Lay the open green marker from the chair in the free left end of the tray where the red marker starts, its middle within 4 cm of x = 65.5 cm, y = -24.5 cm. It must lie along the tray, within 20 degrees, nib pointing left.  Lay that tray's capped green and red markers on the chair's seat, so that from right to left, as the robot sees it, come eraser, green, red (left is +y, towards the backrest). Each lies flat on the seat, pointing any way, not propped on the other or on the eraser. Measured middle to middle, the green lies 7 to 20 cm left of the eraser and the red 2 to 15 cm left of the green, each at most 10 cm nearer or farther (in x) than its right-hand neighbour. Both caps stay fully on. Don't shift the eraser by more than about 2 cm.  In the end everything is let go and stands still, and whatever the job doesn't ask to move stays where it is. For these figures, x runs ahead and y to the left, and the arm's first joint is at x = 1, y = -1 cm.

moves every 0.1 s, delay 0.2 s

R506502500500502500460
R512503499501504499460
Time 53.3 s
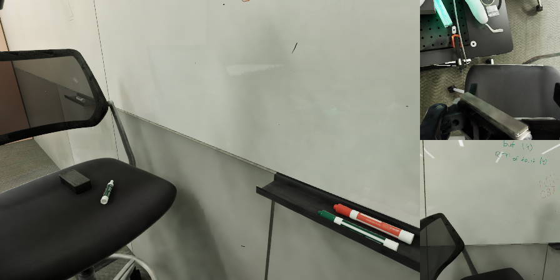C521 R398512347460591487429478567089e387411250

R528507498502509498460
R542511497502513497460
R563516494503519495460
R577520492504524494467
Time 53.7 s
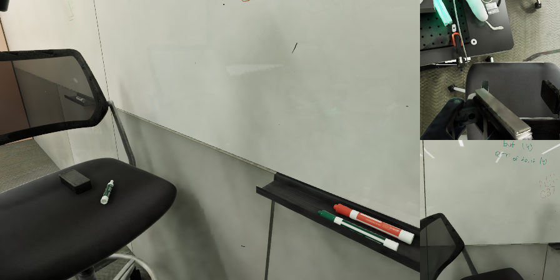C521 R403514347460591490433478571055e387411250

R587523491504528493477
R592525491504530492488
R594526491504530492500
R594527491504530492500
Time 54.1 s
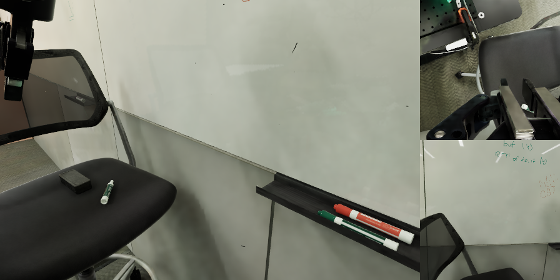C521 R427520345465593505452477585021e388411252

R595527491504530493500
R596528491503530493500
R596527492503531494500
R597526495504531494500
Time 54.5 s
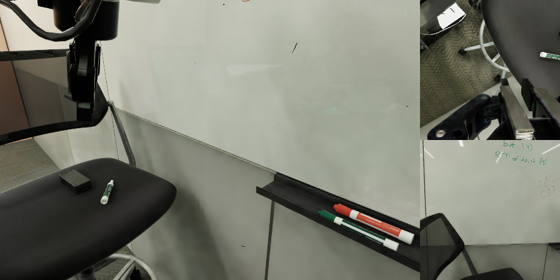C521 R456528342477595520478475594021e393410258

R598525498505531494500
R599526498505531494500
R600527498505531495500
R601528498504531495500
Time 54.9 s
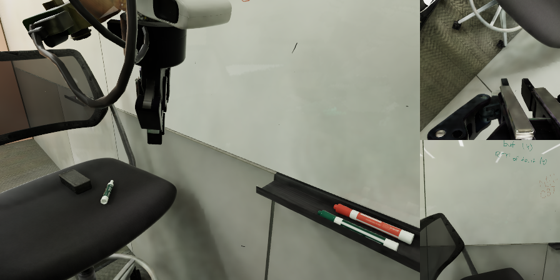C521 R483535339492595530505470595021e404410267

R603528497504531495500
R604529497504531494500
R605529497505531494500
R605529497505531494500
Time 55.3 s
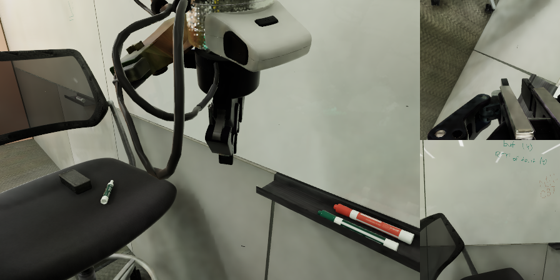C521 R511542337508593535532464588021e419414278

R601528497505529494500
R596526498505527494500
R583523499505525494500
R573520501505524494500
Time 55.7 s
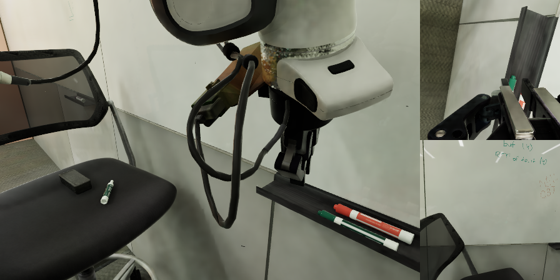C521 R538550334524591534554458573021e433423288

R561521502504517496500
R553522503503511498500
R543520502503506498500
R536518502502504499500
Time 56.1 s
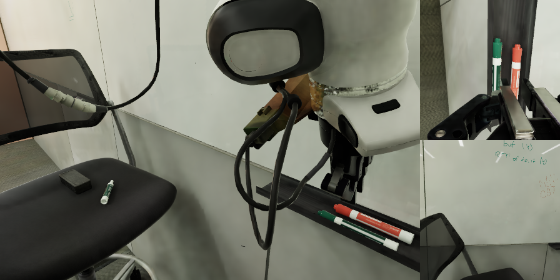C521 R555557333533589531564454562021e444432294

R525511503502502499500
R517505504
R511500506
R508497505503501499500
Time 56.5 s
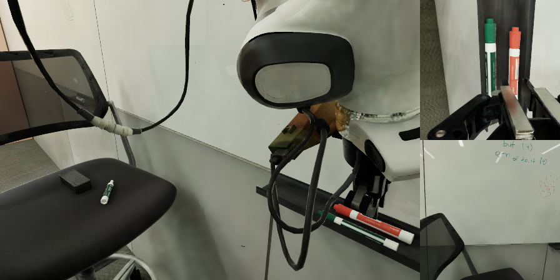C521 R562562332535589530565454561021e449438296

R506496505503501499500
R506497504
R505498502
R504499501
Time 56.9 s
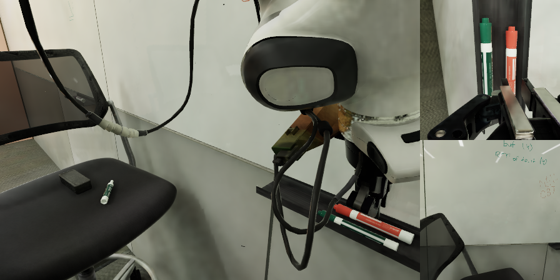C521 R563561333535588531566453559021e450438296

R502500500
hold
hold
hold
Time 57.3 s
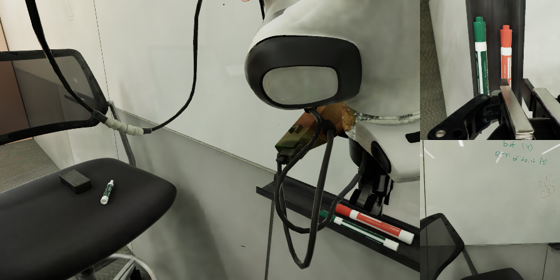C521 R564561333536588532566452558021e450439295

hold
hold
hold
R502508502
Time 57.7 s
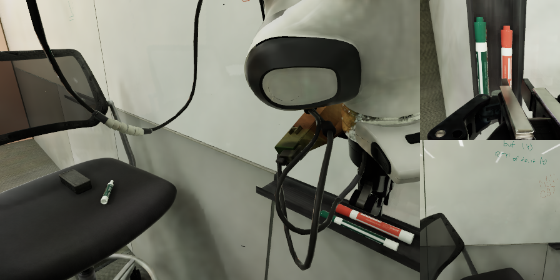C521 R564561333536588532565452559021e451439296

R503515505500499500500
R505521507500498500500
R507524508
R509521507
R509518506
R509513506
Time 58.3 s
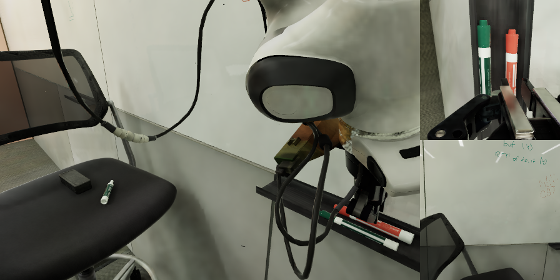C521 R564567335535588532564452560021e453443297

R508510505
R507508504
R506507504
R505506503
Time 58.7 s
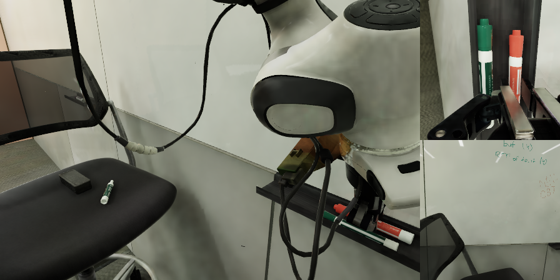C521 R566571337535588532564452560021e456446298

R504505503
R504505502
R503506502
R502506501
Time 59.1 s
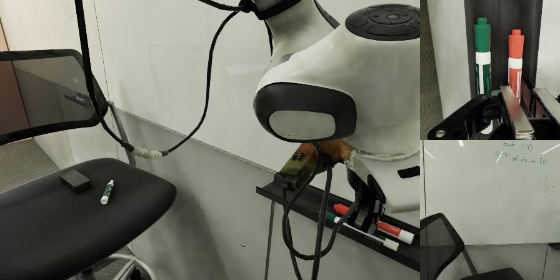C521 R567573338535588533564452560021e457448298

R501506500
R500506500
R499506499
R499506499
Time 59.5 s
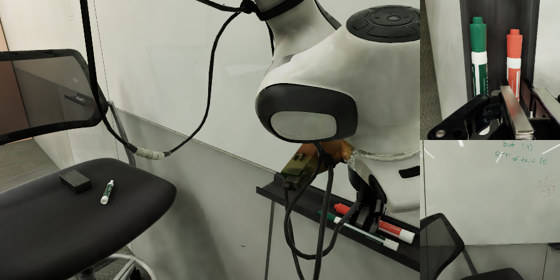C521 R568573338536587533564451560021e457449298

R498506499
R498506499
R498506499
R498506499
R498506499
R498506499
R498506499
R498506499
R498506499500499500479
R498506499500499500479
R498507499500499501482
R497507498499500501485
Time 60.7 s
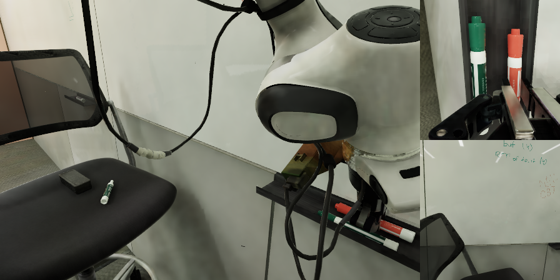C521 R568572338536587533563451560016e457449298

R496496497499500501485
R494486495499500501485
R489470493
R485455491
R469450497499497502490
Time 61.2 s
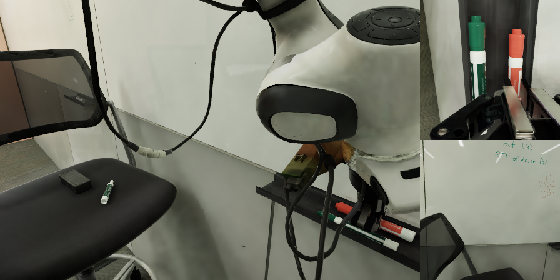C521 R569572338536587534563451560016e456447297

R452450504499494503490
R426460515498490505490
R408471521496487505490
R394479525495484505490
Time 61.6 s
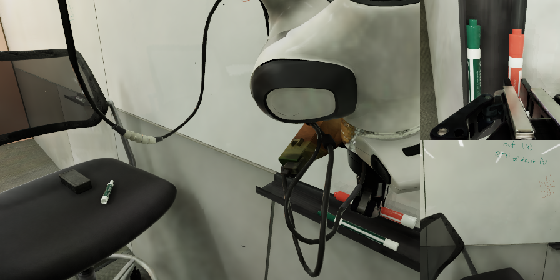C521 R563564339535587534560451563016e451441297

R388482527495483505490
R388483526495484503490
R390484526496484502490
R393486526496485502490
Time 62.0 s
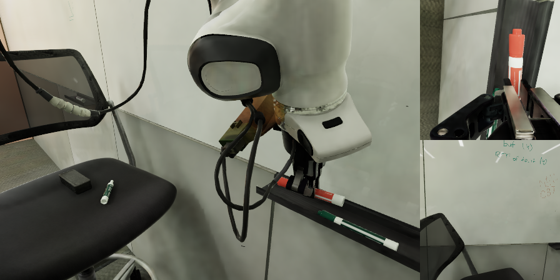C521 R535563351525590535552457574016e441431297

R396488527496485501490
R399491529494480500490
R402493532492475498490
R405496534492475497490
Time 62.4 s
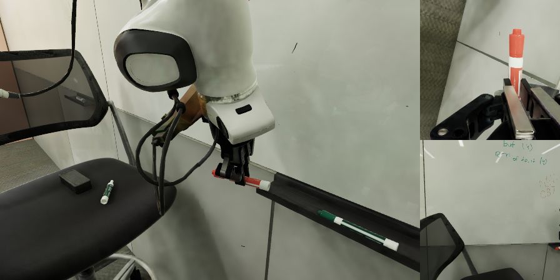C521 R506564363516592535539461584016e430425299

R408498536492477497490
R409501537493479498490
R411502537493480498490
R414503537494480497490
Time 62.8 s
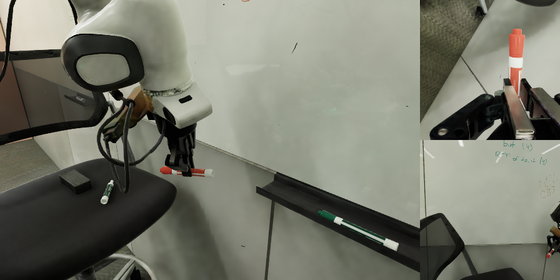C521 R478568377509595531513468594016e421424303

R418506537493481497490
R420509538493481497490
R421511540493481497490
R422511543493481497490
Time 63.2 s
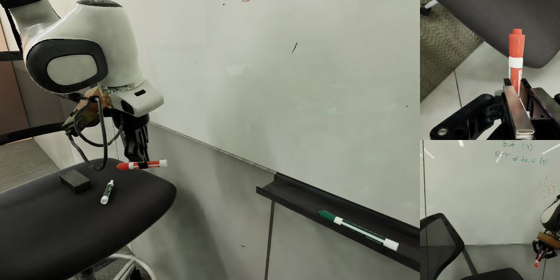C521 R450571391504596527489474596016e412425310

R423512545492481498490
R424512546492481498490
R425512547491481497490
R427512548491481496490
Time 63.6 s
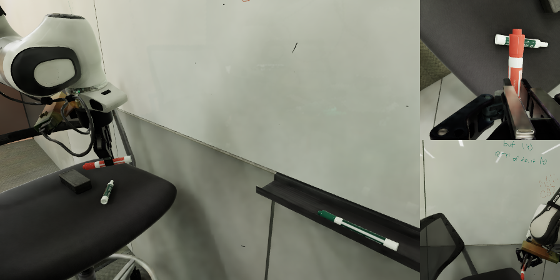C521 R423576404500598521467480592016e402430318

R427512549492481496490
R427512550492481496490
R428512551492481495490
R428512552492481495490
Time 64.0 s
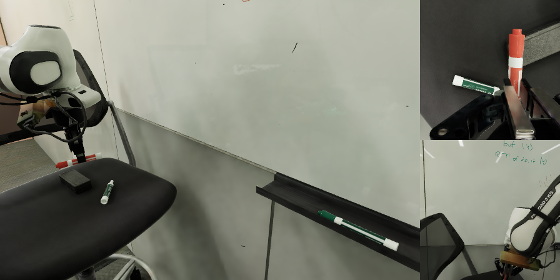C521 R397581418497599514446486583016e392438326

R427512554492481495490
R432511552493482495490
R437511550494484495490
R450514544495486495490
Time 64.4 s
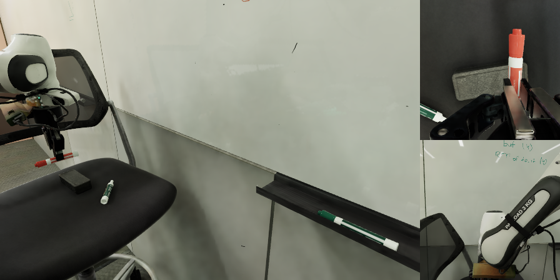C521 R373586432496600506429493570016e383451334

R459516538495487495490
R475526529497491495490
R486535523498494495490
R496537516499497495490
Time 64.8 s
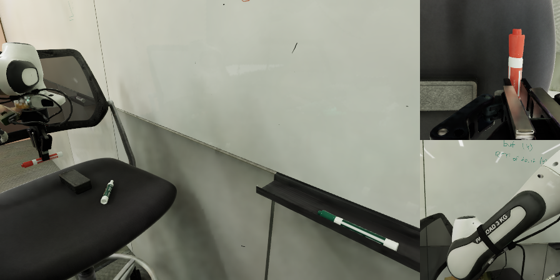C521 R357592441496600501420497560016e378466340

R500536512500498496490
R502524509500499496490
R502513509501499496490
R503503510501499496490
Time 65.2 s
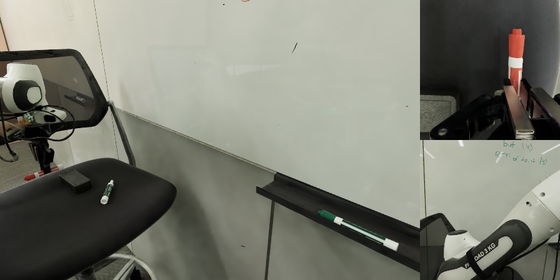C521 R355607443497600499419498559016e377479343

R504500508501499496490
R505500505500499496490
R506500503500499496490
R506500501499500496514
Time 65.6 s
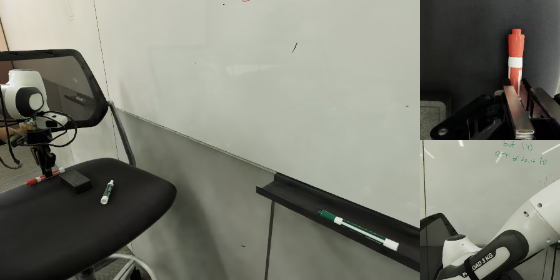C521 R355609445497600500419497558016e376484343

R506499500499500496511
R507499500499500496511
R506496501500500496500
R500500500500500500500
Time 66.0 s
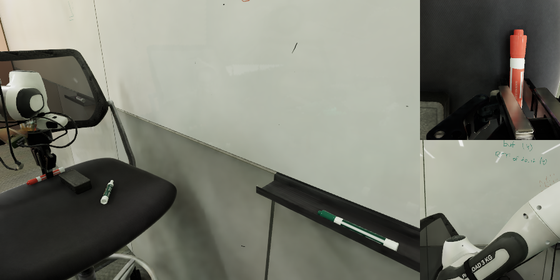C521 R355610445497600500419497558027e377485344

hold
hold
hold
R500500500500500500512
R500500500500500500512
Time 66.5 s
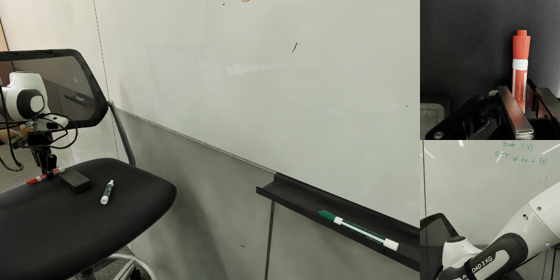C521 R355610445497600500419497558027e377485344

R500500500500500500509
hold
hold
hold
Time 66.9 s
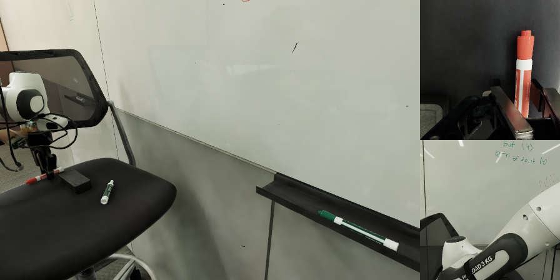C521 R354610445497600500419497558039e377486344

hold
hold
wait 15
R501500499500500499462
R501500499500500499462
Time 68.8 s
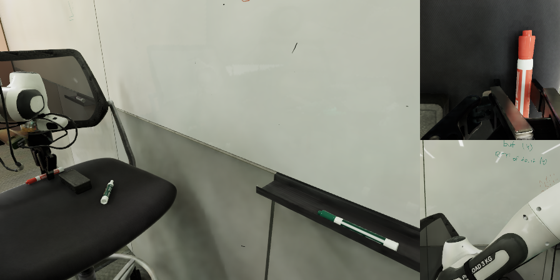C521 R355610445496600500419497558039e377486344

R501500499500500500465
R498498498500500500476
R496491496500500500482
R496483495500500500482
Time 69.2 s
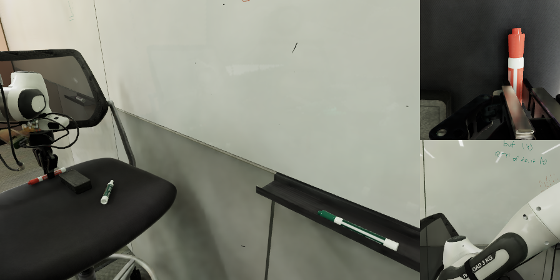C521 R356610445497600500419497559018e377485344

R495479490500496500482
R493475487500492500490
R490475482500481500490
R486476478500472499490
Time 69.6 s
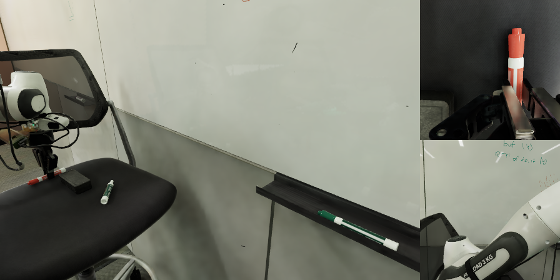C521 R356610444497600499417498556018e377483343

R482479474500465499490
R481481471500461499490
R481482471500461499490
R482482471500461499490
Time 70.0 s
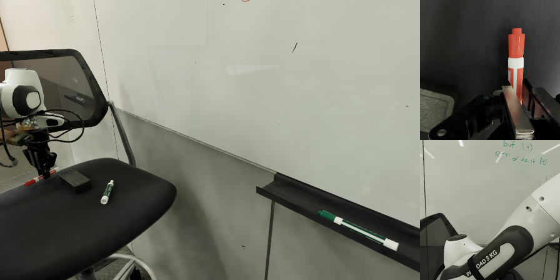C521 R354608438498600497404499529018e377478343

R485484477501469500490
R488486482501476500490
R491491489501486501490
R493495494502492501490
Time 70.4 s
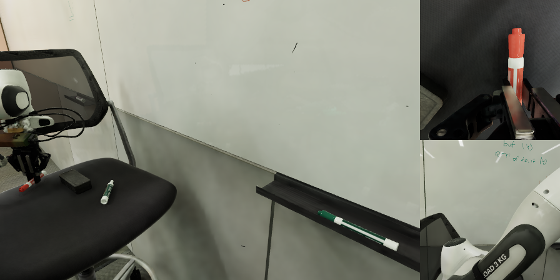C521 R351608431501600495400501496018e376473342

R494496498502496501490
R493496500503497501490
R492497502503498501490
R491498503503498501490
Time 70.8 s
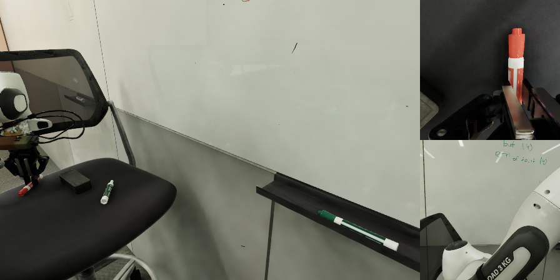C521 R352609429501600494400500490018e376473342

R491497503502498501490
R491497503
R491497503
R491497503
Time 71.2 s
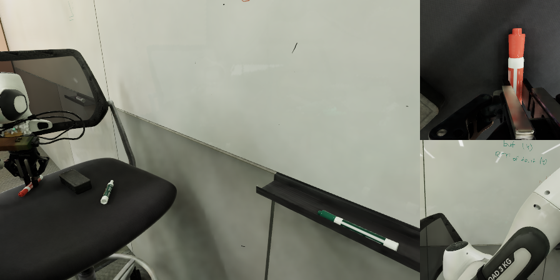C521 R351610429501600495401500490018e376473342

R491497503502499501521
R492497503502499501521
R494497503502500500521
R498497502501501500511
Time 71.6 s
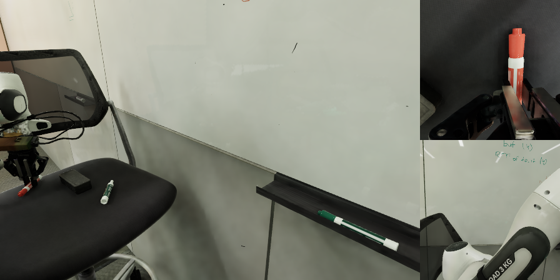C521 R350610429500600495401500488027e377473342

R500498501
R501498501
R501498500
R501498500
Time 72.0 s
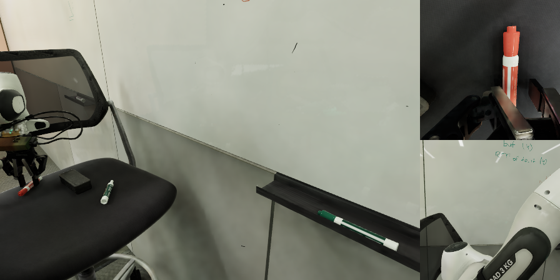C521 R349609429500600496401499488038e377473342

hold
hold
hold
hold
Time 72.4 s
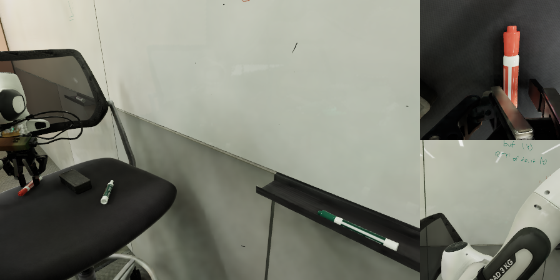C521 R349609430500600496401500489038e377473342

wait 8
R500490499
R500480499
R503464498
R506452495
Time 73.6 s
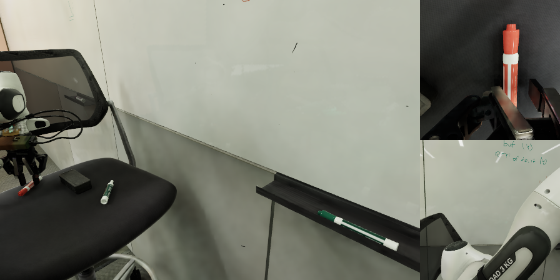C521 R349608430500600497401499489038e377470341

R523455489
R539462483499499499500
R561477476
R577488472500498500500
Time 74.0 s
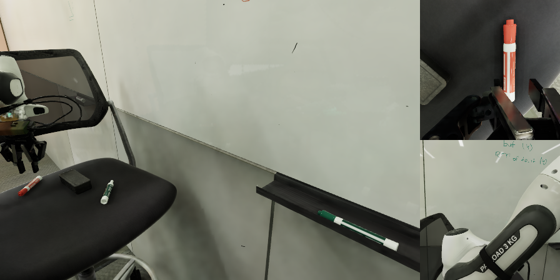C521 R353595431500600498400500490038e380462339

R585494472
R588496472501497501500
R586495472502497501500
R583493473502496500500
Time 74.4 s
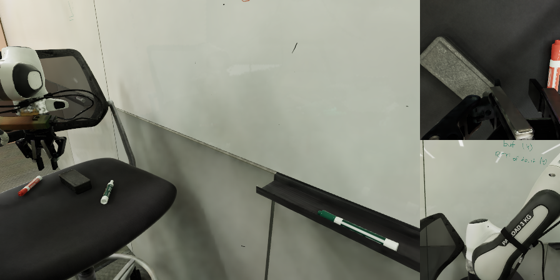C521 R377593425500600497400500491038e390453336

R579492475502496500500
R575492477502497500500
R566496481503497500500
R558500484503497500500
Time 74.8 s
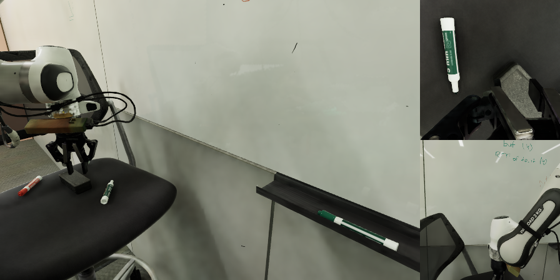C521 R403592417500600498401500490038e401447333

R542512489502497500500
R529522493502497500500
R515526498502497500500
R507528503502497500500
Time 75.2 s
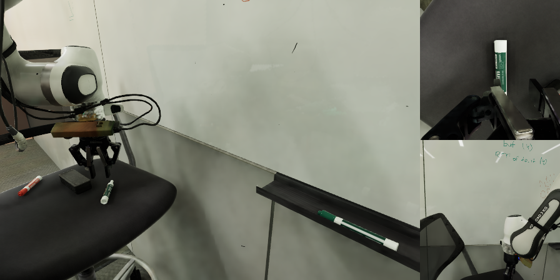C521 R419593412500600499401500489038e408446331

R503523506
R503516508
R504510509
R504506510
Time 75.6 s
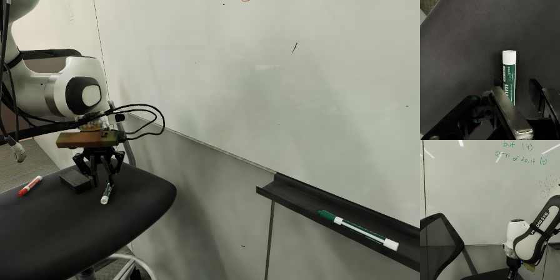C521 R419599410499600499401499489038e410448332

R504505511
R504506509
R504506507
R503505504
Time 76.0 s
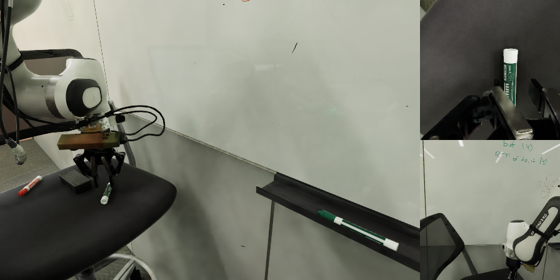C521 R420599412500600500401500487038e410449333

R501502502
hold
R498498500
R498498499
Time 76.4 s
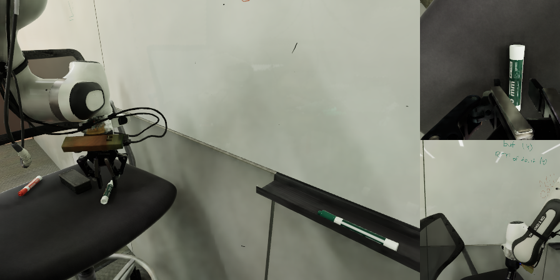C521 R421601413500600501401500486038e410451334

R498498499
R498498498
R499498498
R499498498
R500498498
R500498498
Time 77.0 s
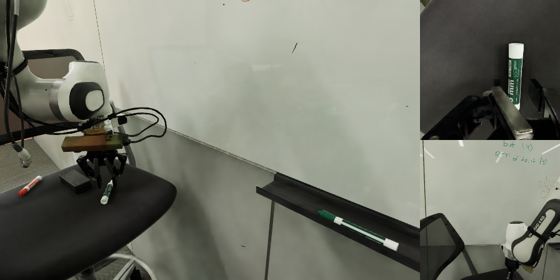C521 R421601413500600501401500486038e410451334

R498505500
R496512503499499500500
R496516503
R497520503
R499520504
R501519505
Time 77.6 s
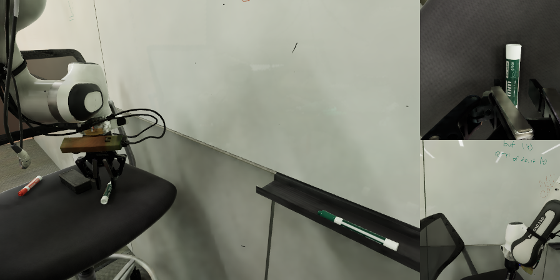C521 R419602413500600500401500486038e409452335

R501514506
R501510506
R501507506
R501505506
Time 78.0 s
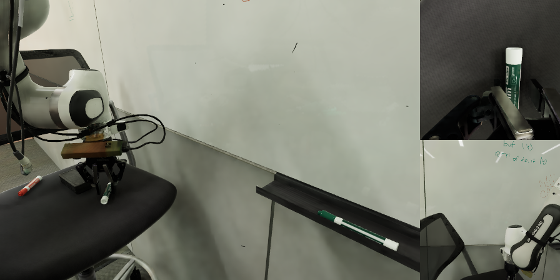C521 R419606412500600499401499486038e409454336

R501505504
R500504503
R500503501
hold
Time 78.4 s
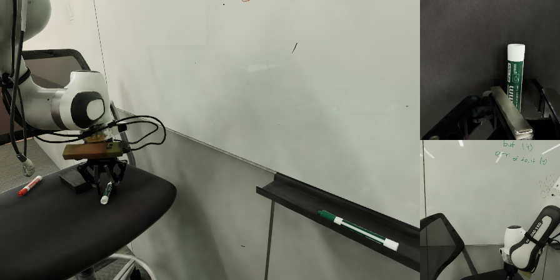C521 R419607414500600500401500486038e409456337

hold
hold
hold
R500499499500500500462
R500499499500500500462
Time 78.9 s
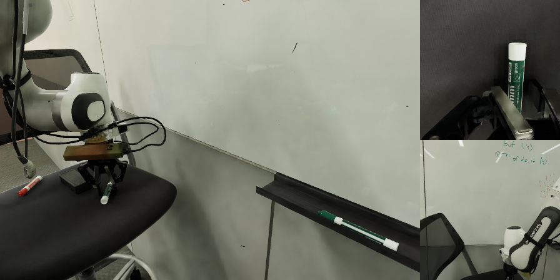C521 R419607414500600500401500486038e409456337

R500499499500500500465
R500500498500500500476
R499489498500500500483
R499478498500500500483
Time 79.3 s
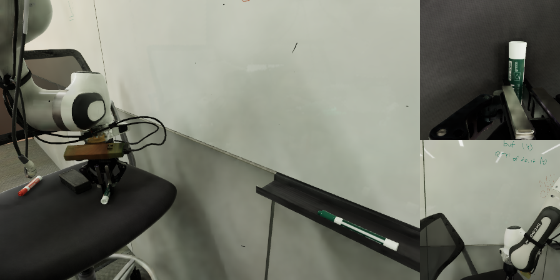C521 R420607414500600500401500486018e409456337

R501463497500500500483
R502449495
R510443485499498499490
R518443475498497499490
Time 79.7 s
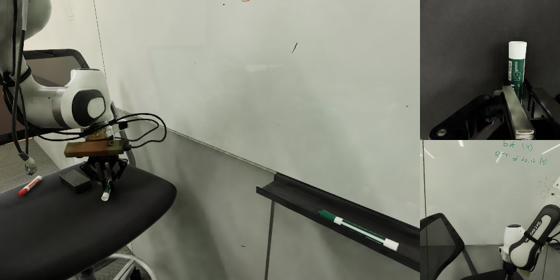C521 R420602416500600502401500486018e409453335

R537449460499493497490
R552456449499490495490
R567460439500488493490
R573461436502487493490
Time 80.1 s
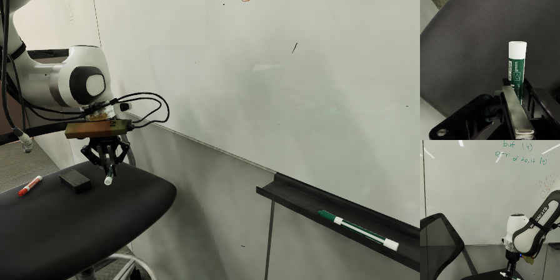C521 R428589412503600502402504481018e411443328

R574460435503486493490
R573459434503486493490
R571458435503485492490
R569458437503485492490
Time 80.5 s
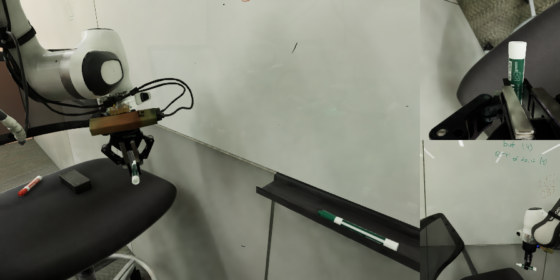C521 R453580396511599505406512469018e416433318

R568459438504485492490
R568459439504485493490
R569463443504484492490
R570466447504483491490
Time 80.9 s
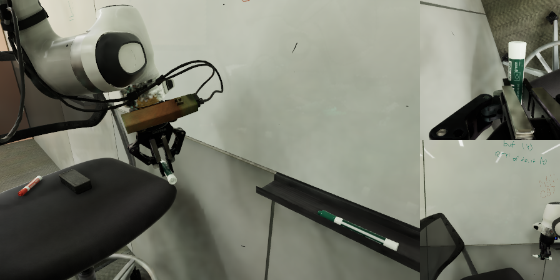C521 R477571380518598511413521456018e422426306

R569472456504486493490
R567477464503488495490
R568483473503490496490
R571486482504490496490
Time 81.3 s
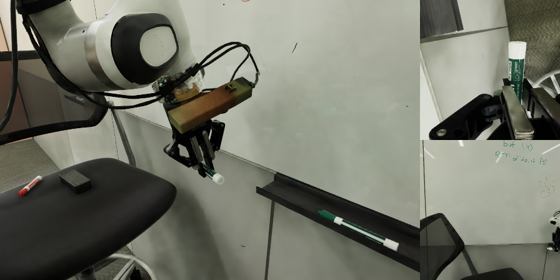C521 R501563365524596516421529446018e429423296

R572491489505490496490
R573497493505491497490
R565504498505492497490
R557509502504493498490
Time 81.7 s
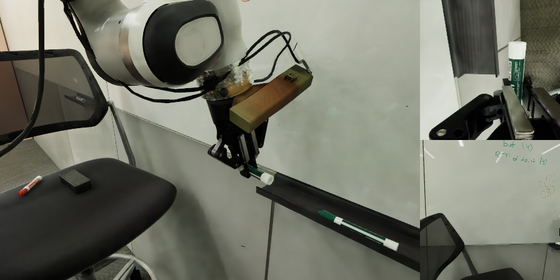C521 R522559357527594521428534439018e437425290

R542519508503495499490
R532526514503497500490
R521528517503498501490
R517528517
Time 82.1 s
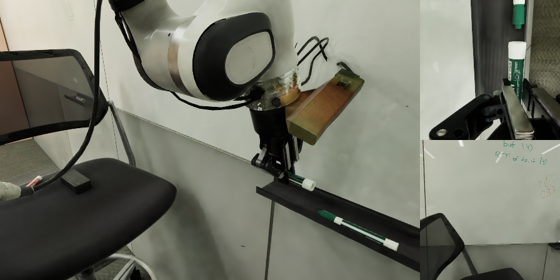C521 R536563355528593524432537436018e447432288

R513521514
R511514511
R509509509
R508505509
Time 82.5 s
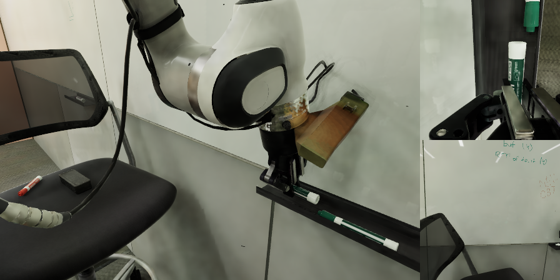C521 R539571358526593525432536436018e452438290

R507502507
R505500507
R504499505501500499514
R504499505501500499510
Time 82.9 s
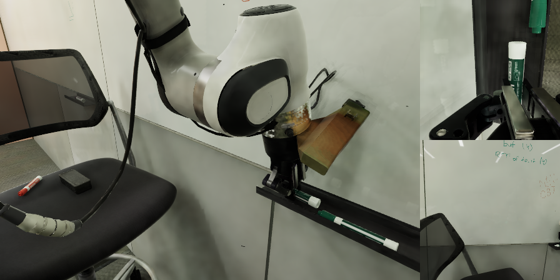C521 R540573359526593526432537436018e454440290

R504498504501500499510
R504498504
R503499502
R502500502
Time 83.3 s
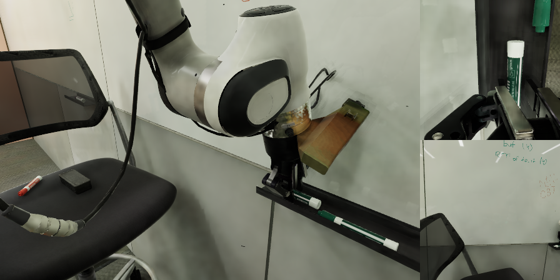C521 R540572360527593526433537436028e454440291

hold
hold
hold
hold
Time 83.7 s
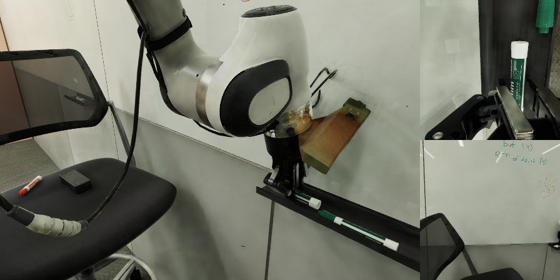C521 R541572360527593526433538437028e455441291

hold
R496489497
R493479494
R493469485500500500494
R493460475499500501494
R501465455498500502495
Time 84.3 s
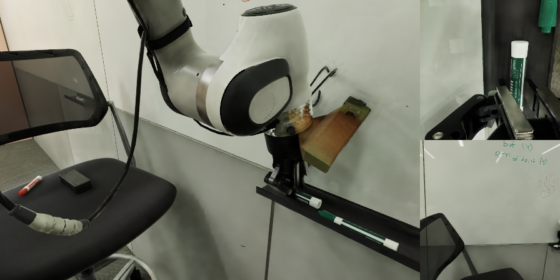C521 R542570361528592527433539437027e454439289

R509473438496500504500
R517482429496500505500
R521489427496499506500
R520499441497499505500
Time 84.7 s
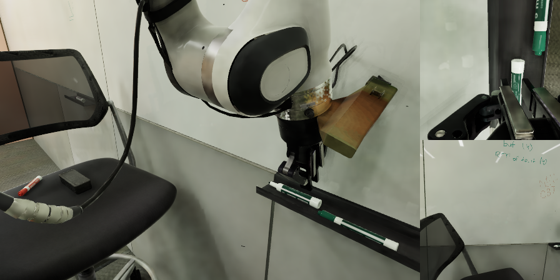C521 R548562348528592526432538437021e453435282

R521505456498499504500
R516510477499499504500
R513515492500499504500
R507513500501499503500
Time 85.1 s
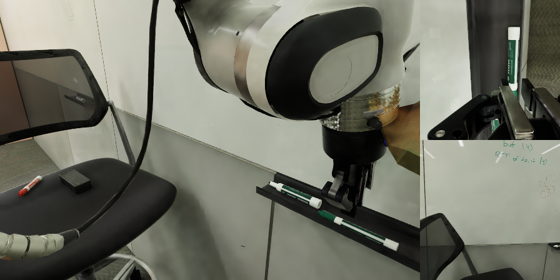C521 R556562331527594522431535436021e455435275

R503509502501499503500
R500504501
hold
R498499500
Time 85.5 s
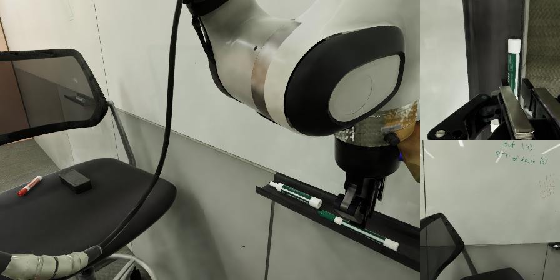C521 R558566331526594523431534436021e457438274

R497499500
R497499499
R498499498
R499499498
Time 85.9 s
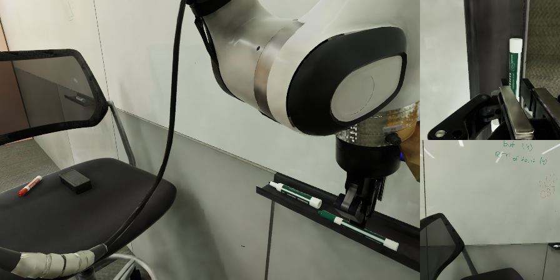C521 R558565331524594523431534436021e458438274

hold
hold
hold
hold
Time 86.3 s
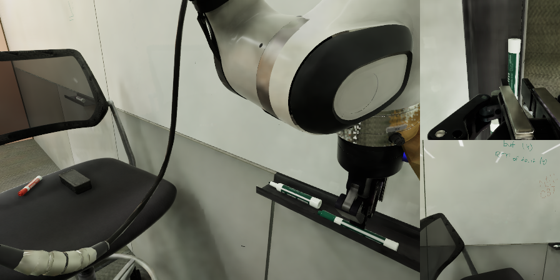C521 R558565331524594523431533436021e458438273

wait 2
R501505500
R502509501
R504512502
R505513503
R507512504
R507511504
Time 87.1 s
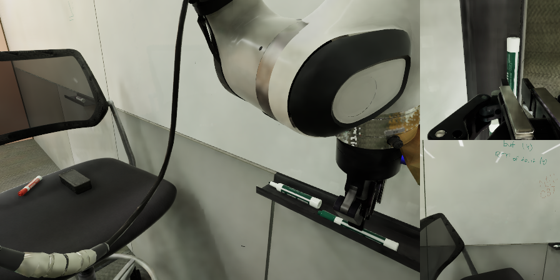C521 R557567331523595523431533436021e458439273

R507509505
R507509505
R507508505
R508508505
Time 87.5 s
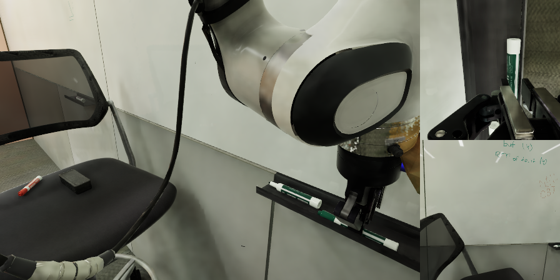C521 R558569332522595524430532436021e460441274

R509508505
R510508505
R511508506
R500500500500500500500
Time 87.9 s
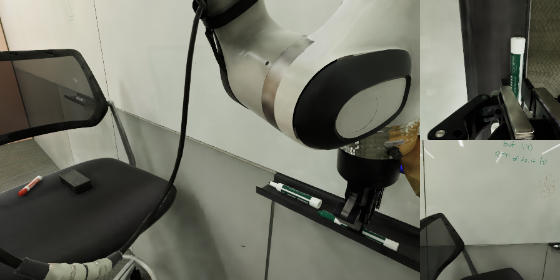C521 R559570333522594524430533436021e461442274

hold
hold
hold
hold
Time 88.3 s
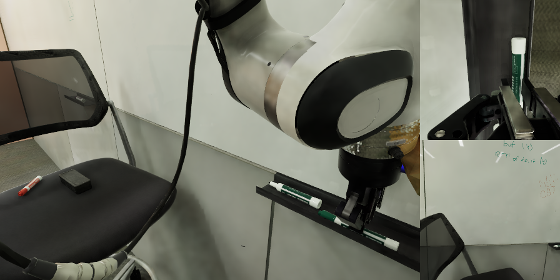C521 R559570333522594524430533436022e461442274

R500501498499500499500
R500502497498500498500
R501503498
R502505498
R503506499
R504506501
R505507502
R506508503
R507508504
R509509505
R509510505
R510510505
R510510504
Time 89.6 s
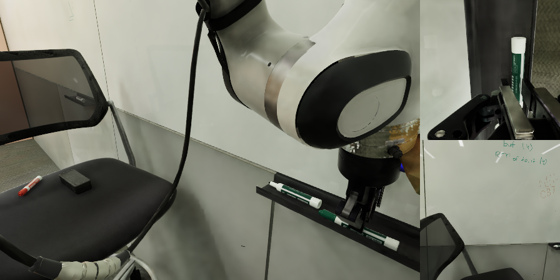C521 R560570334522594525431533436022e461443275

R510510503
R509510503
R509510503
R508510502
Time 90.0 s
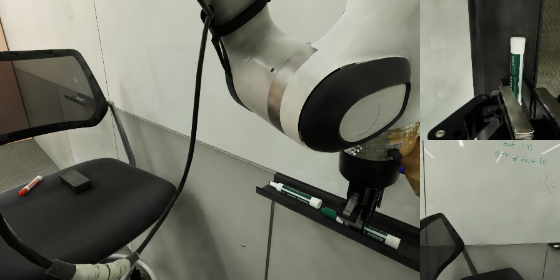C521 R561571335522594525431533436021e462445275

R507510501
R507509501
R507507500498501499500
R506506500497501499500
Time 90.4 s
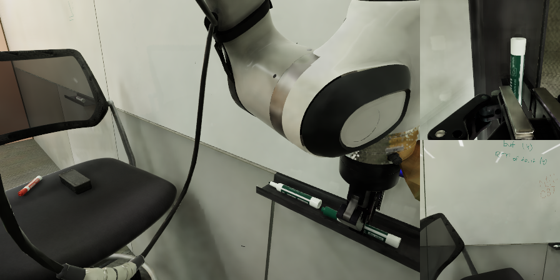C521 R561573336522594525431533436021e463446276

R505506500497501499500
R505506500
R505506500
R504506500
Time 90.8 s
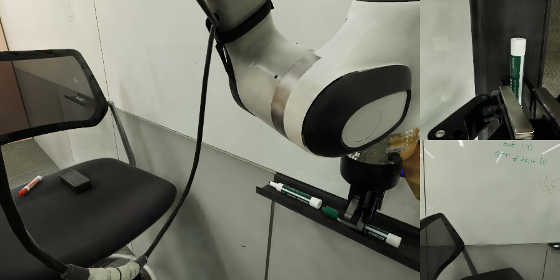C521 R562573336523594524431533436021e463446277

R503506500
R501506499
R500506499
R499506498
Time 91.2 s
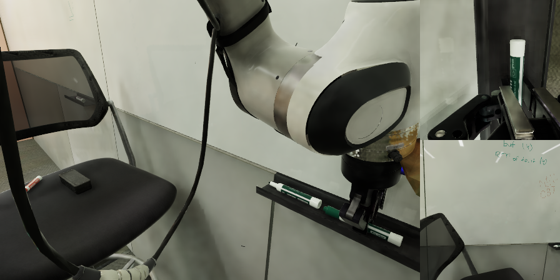C521 R563573336524595522431533435021e463447278

R499506498
R498506498
R498506498
R498506498
R498506498
R498506498
R498506498500500500479
R498506498500500500479
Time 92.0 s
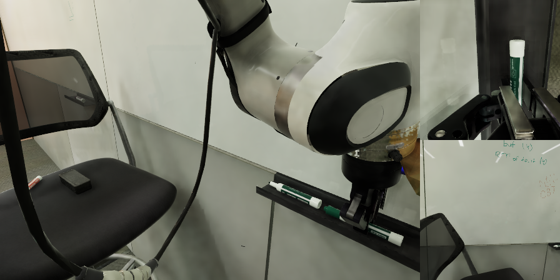C521 R563573336524595522431533436021e463447278

R498506499500500500482
R498505499501500500485
R496494497501500500485
R495484495501500500484
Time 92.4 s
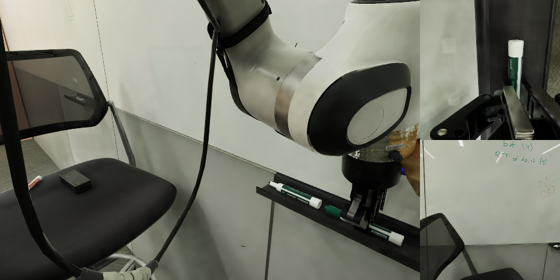C521 R563573336524595522431533435016e463446278

R490469493
R486454492
R470448496500501501490
R454447502500502502490
R430457513499503502490
R411468520499504503490
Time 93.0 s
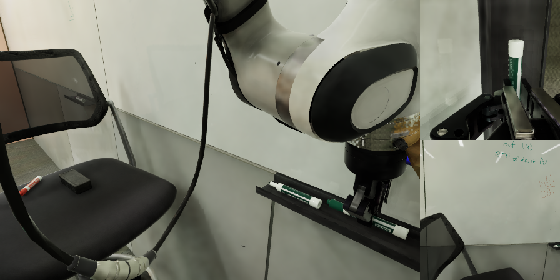C521 R561566336524595522430533436016e459441278

R398477526498505502490
R393480526498506501490
R393482524498507500490
R395483522498507500490
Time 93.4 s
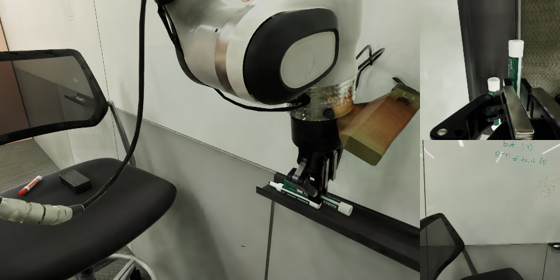C521 R537563346520596520426528438016e448432282

R398484522498506499490
R401486524499506499490
R403490526499508500490
R405493528499511501490
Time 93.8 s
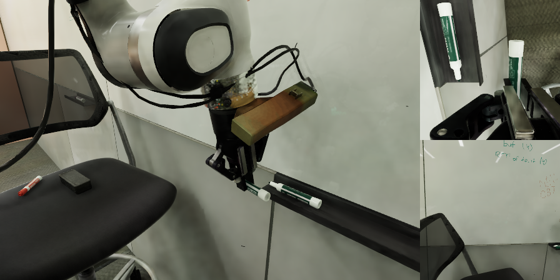C521 R507564357519597515422524442016e436424289

R408496531499511502490
R409499532499511503490
R411501532499511503490
R414502532498510503490
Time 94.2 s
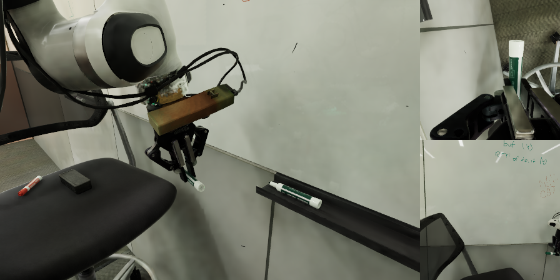C521 R479567370517598511416520449016e425422296

R415504533498510503490
R416507535498510503490
R417509539498510503490
R417511542498509503490
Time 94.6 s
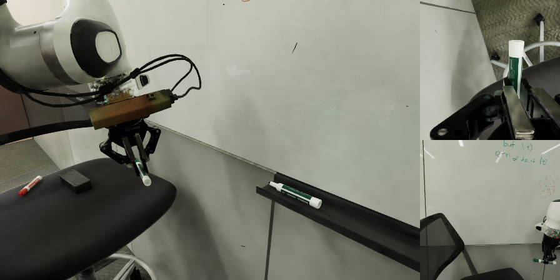C521 R451571381514599507411516458016e418423303

R417512545498509504490
R416513546498509504490
R415513547498510505490
R414513547498510505490
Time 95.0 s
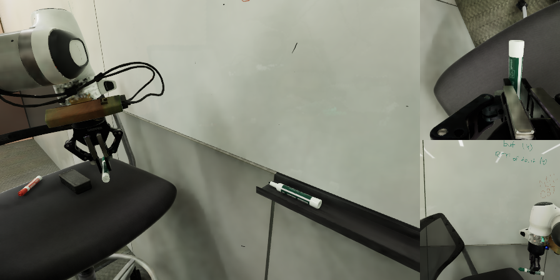C521 R426576393512599504407512465016e411427312

R413513548498510505490
R413513548498510506490
R413513549497510506490
R413513549497511506490
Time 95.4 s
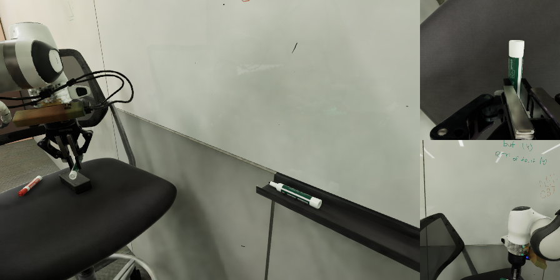C521 R400581406508600501404509474016e403435323

R419512547497510506490
R424511544498509506490
R437513537498508506490
R447514532498507505490
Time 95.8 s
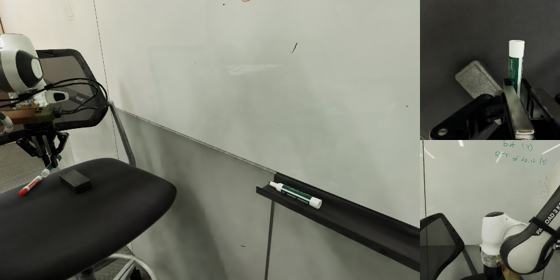C521 R375587419505600498402505483016e395446332

R463521524498505505490
R473528518499504504490
R483532512499503504490
R489533509500502503490
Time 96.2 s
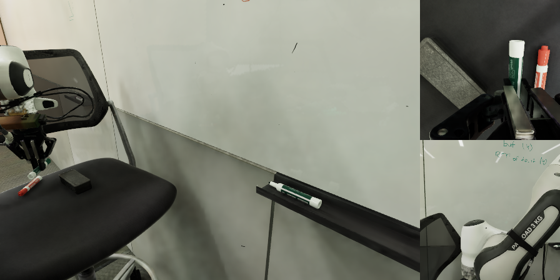C521 R363595425503600497401502487016e390457338

R492524509501501503490
R493515510502501503490
R493505510502501502490
R493499510
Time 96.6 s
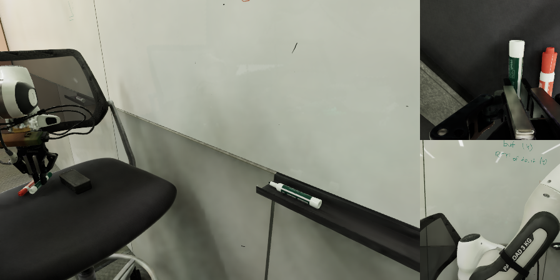C521 R362607425502600495401501488016e389465342

R494497510
R494500507
R495500506
R495499505
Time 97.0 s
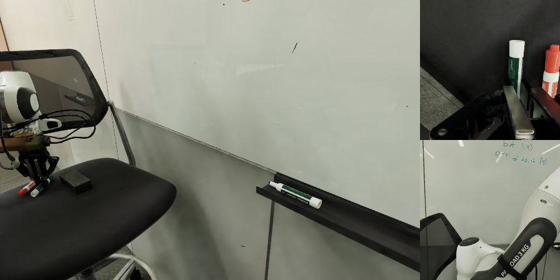C521 R362608426502600496401501488016e389468342

R495499505501501502514
R495499505501501502513
R495499505501501502513
R495497505
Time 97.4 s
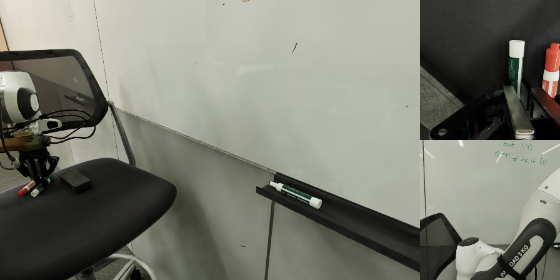C521 R362609426502600496401501488024e388468343

R495495505
R496495503
R497495502
R498495500
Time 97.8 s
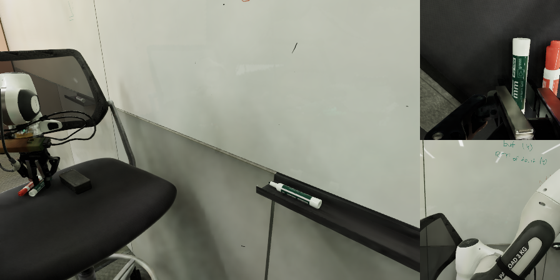C521 R361609427501600496401500489029e388469343

R499496499
R500496499
R501496498
R501497498
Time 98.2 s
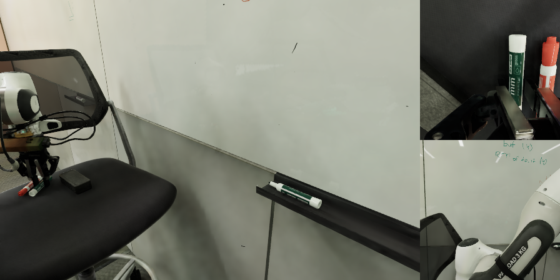C521 R360609428500600497401500490029e388469343

R501497498
R501497498
R501497498
R501498497
R501499497
R501500496
R501500497
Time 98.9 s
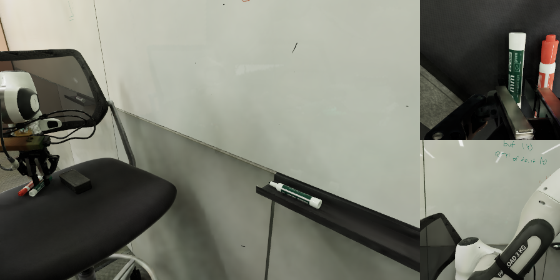C521 R360608428500600497401500489029e388469343

R501500498
hold
hold
hold
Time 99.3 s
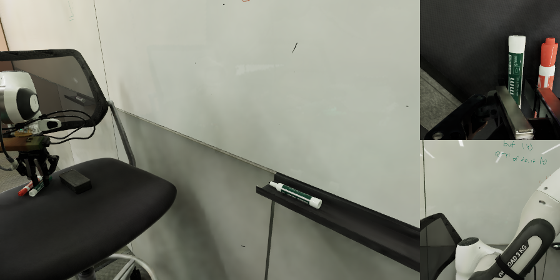C521 R360608427500600497401500489029e388468343

R501492500
R501485500
R501476500500500500509
R501469498499500500509
R501456497499500500507
R501447496
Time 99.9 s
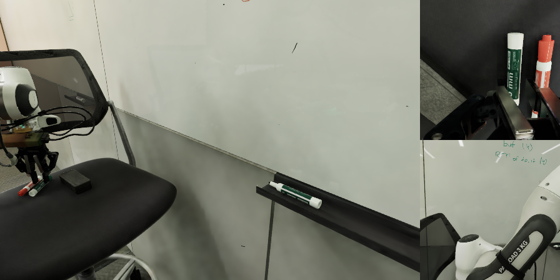C521 R360603428500600498401500489038e388465341

R500443495
R499442494
R499452493
R499462493
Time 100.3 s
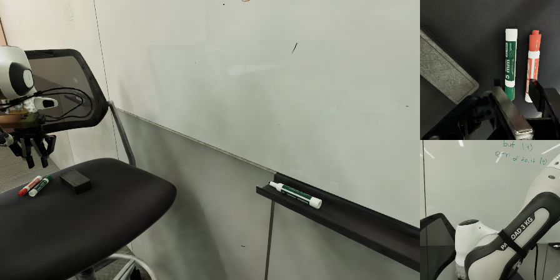C521 R361588429501600498401501490038e389456338

R499479494
R498491495
R498499496
R497502497
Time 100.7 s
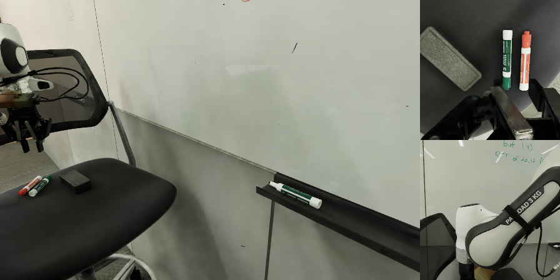C521 R361578428501600498401501489038e389449334

R497501499
R498500500
hold
hold
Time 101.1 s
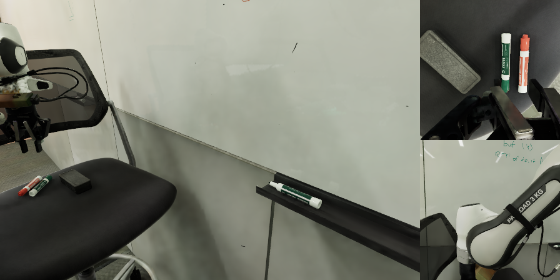C521 R360578427500600497401500489038e390448334

hold
R499501502
R499501502
R500501502
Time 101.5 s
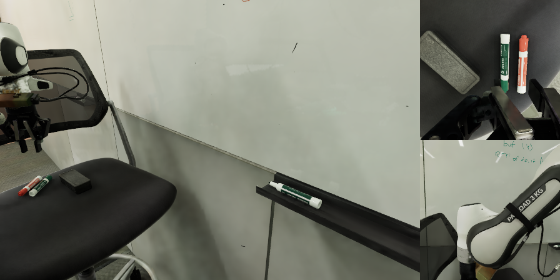C521 R360578427500600496401499489038e390448334

R500501502
R500501502
R500501502
R500501502
R500501502
R500501502
R500501502
R500502502
R500502501
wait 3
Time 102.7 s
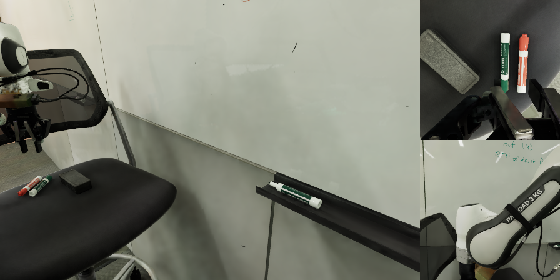C521 R360578427500600496401500489038e390449334

done
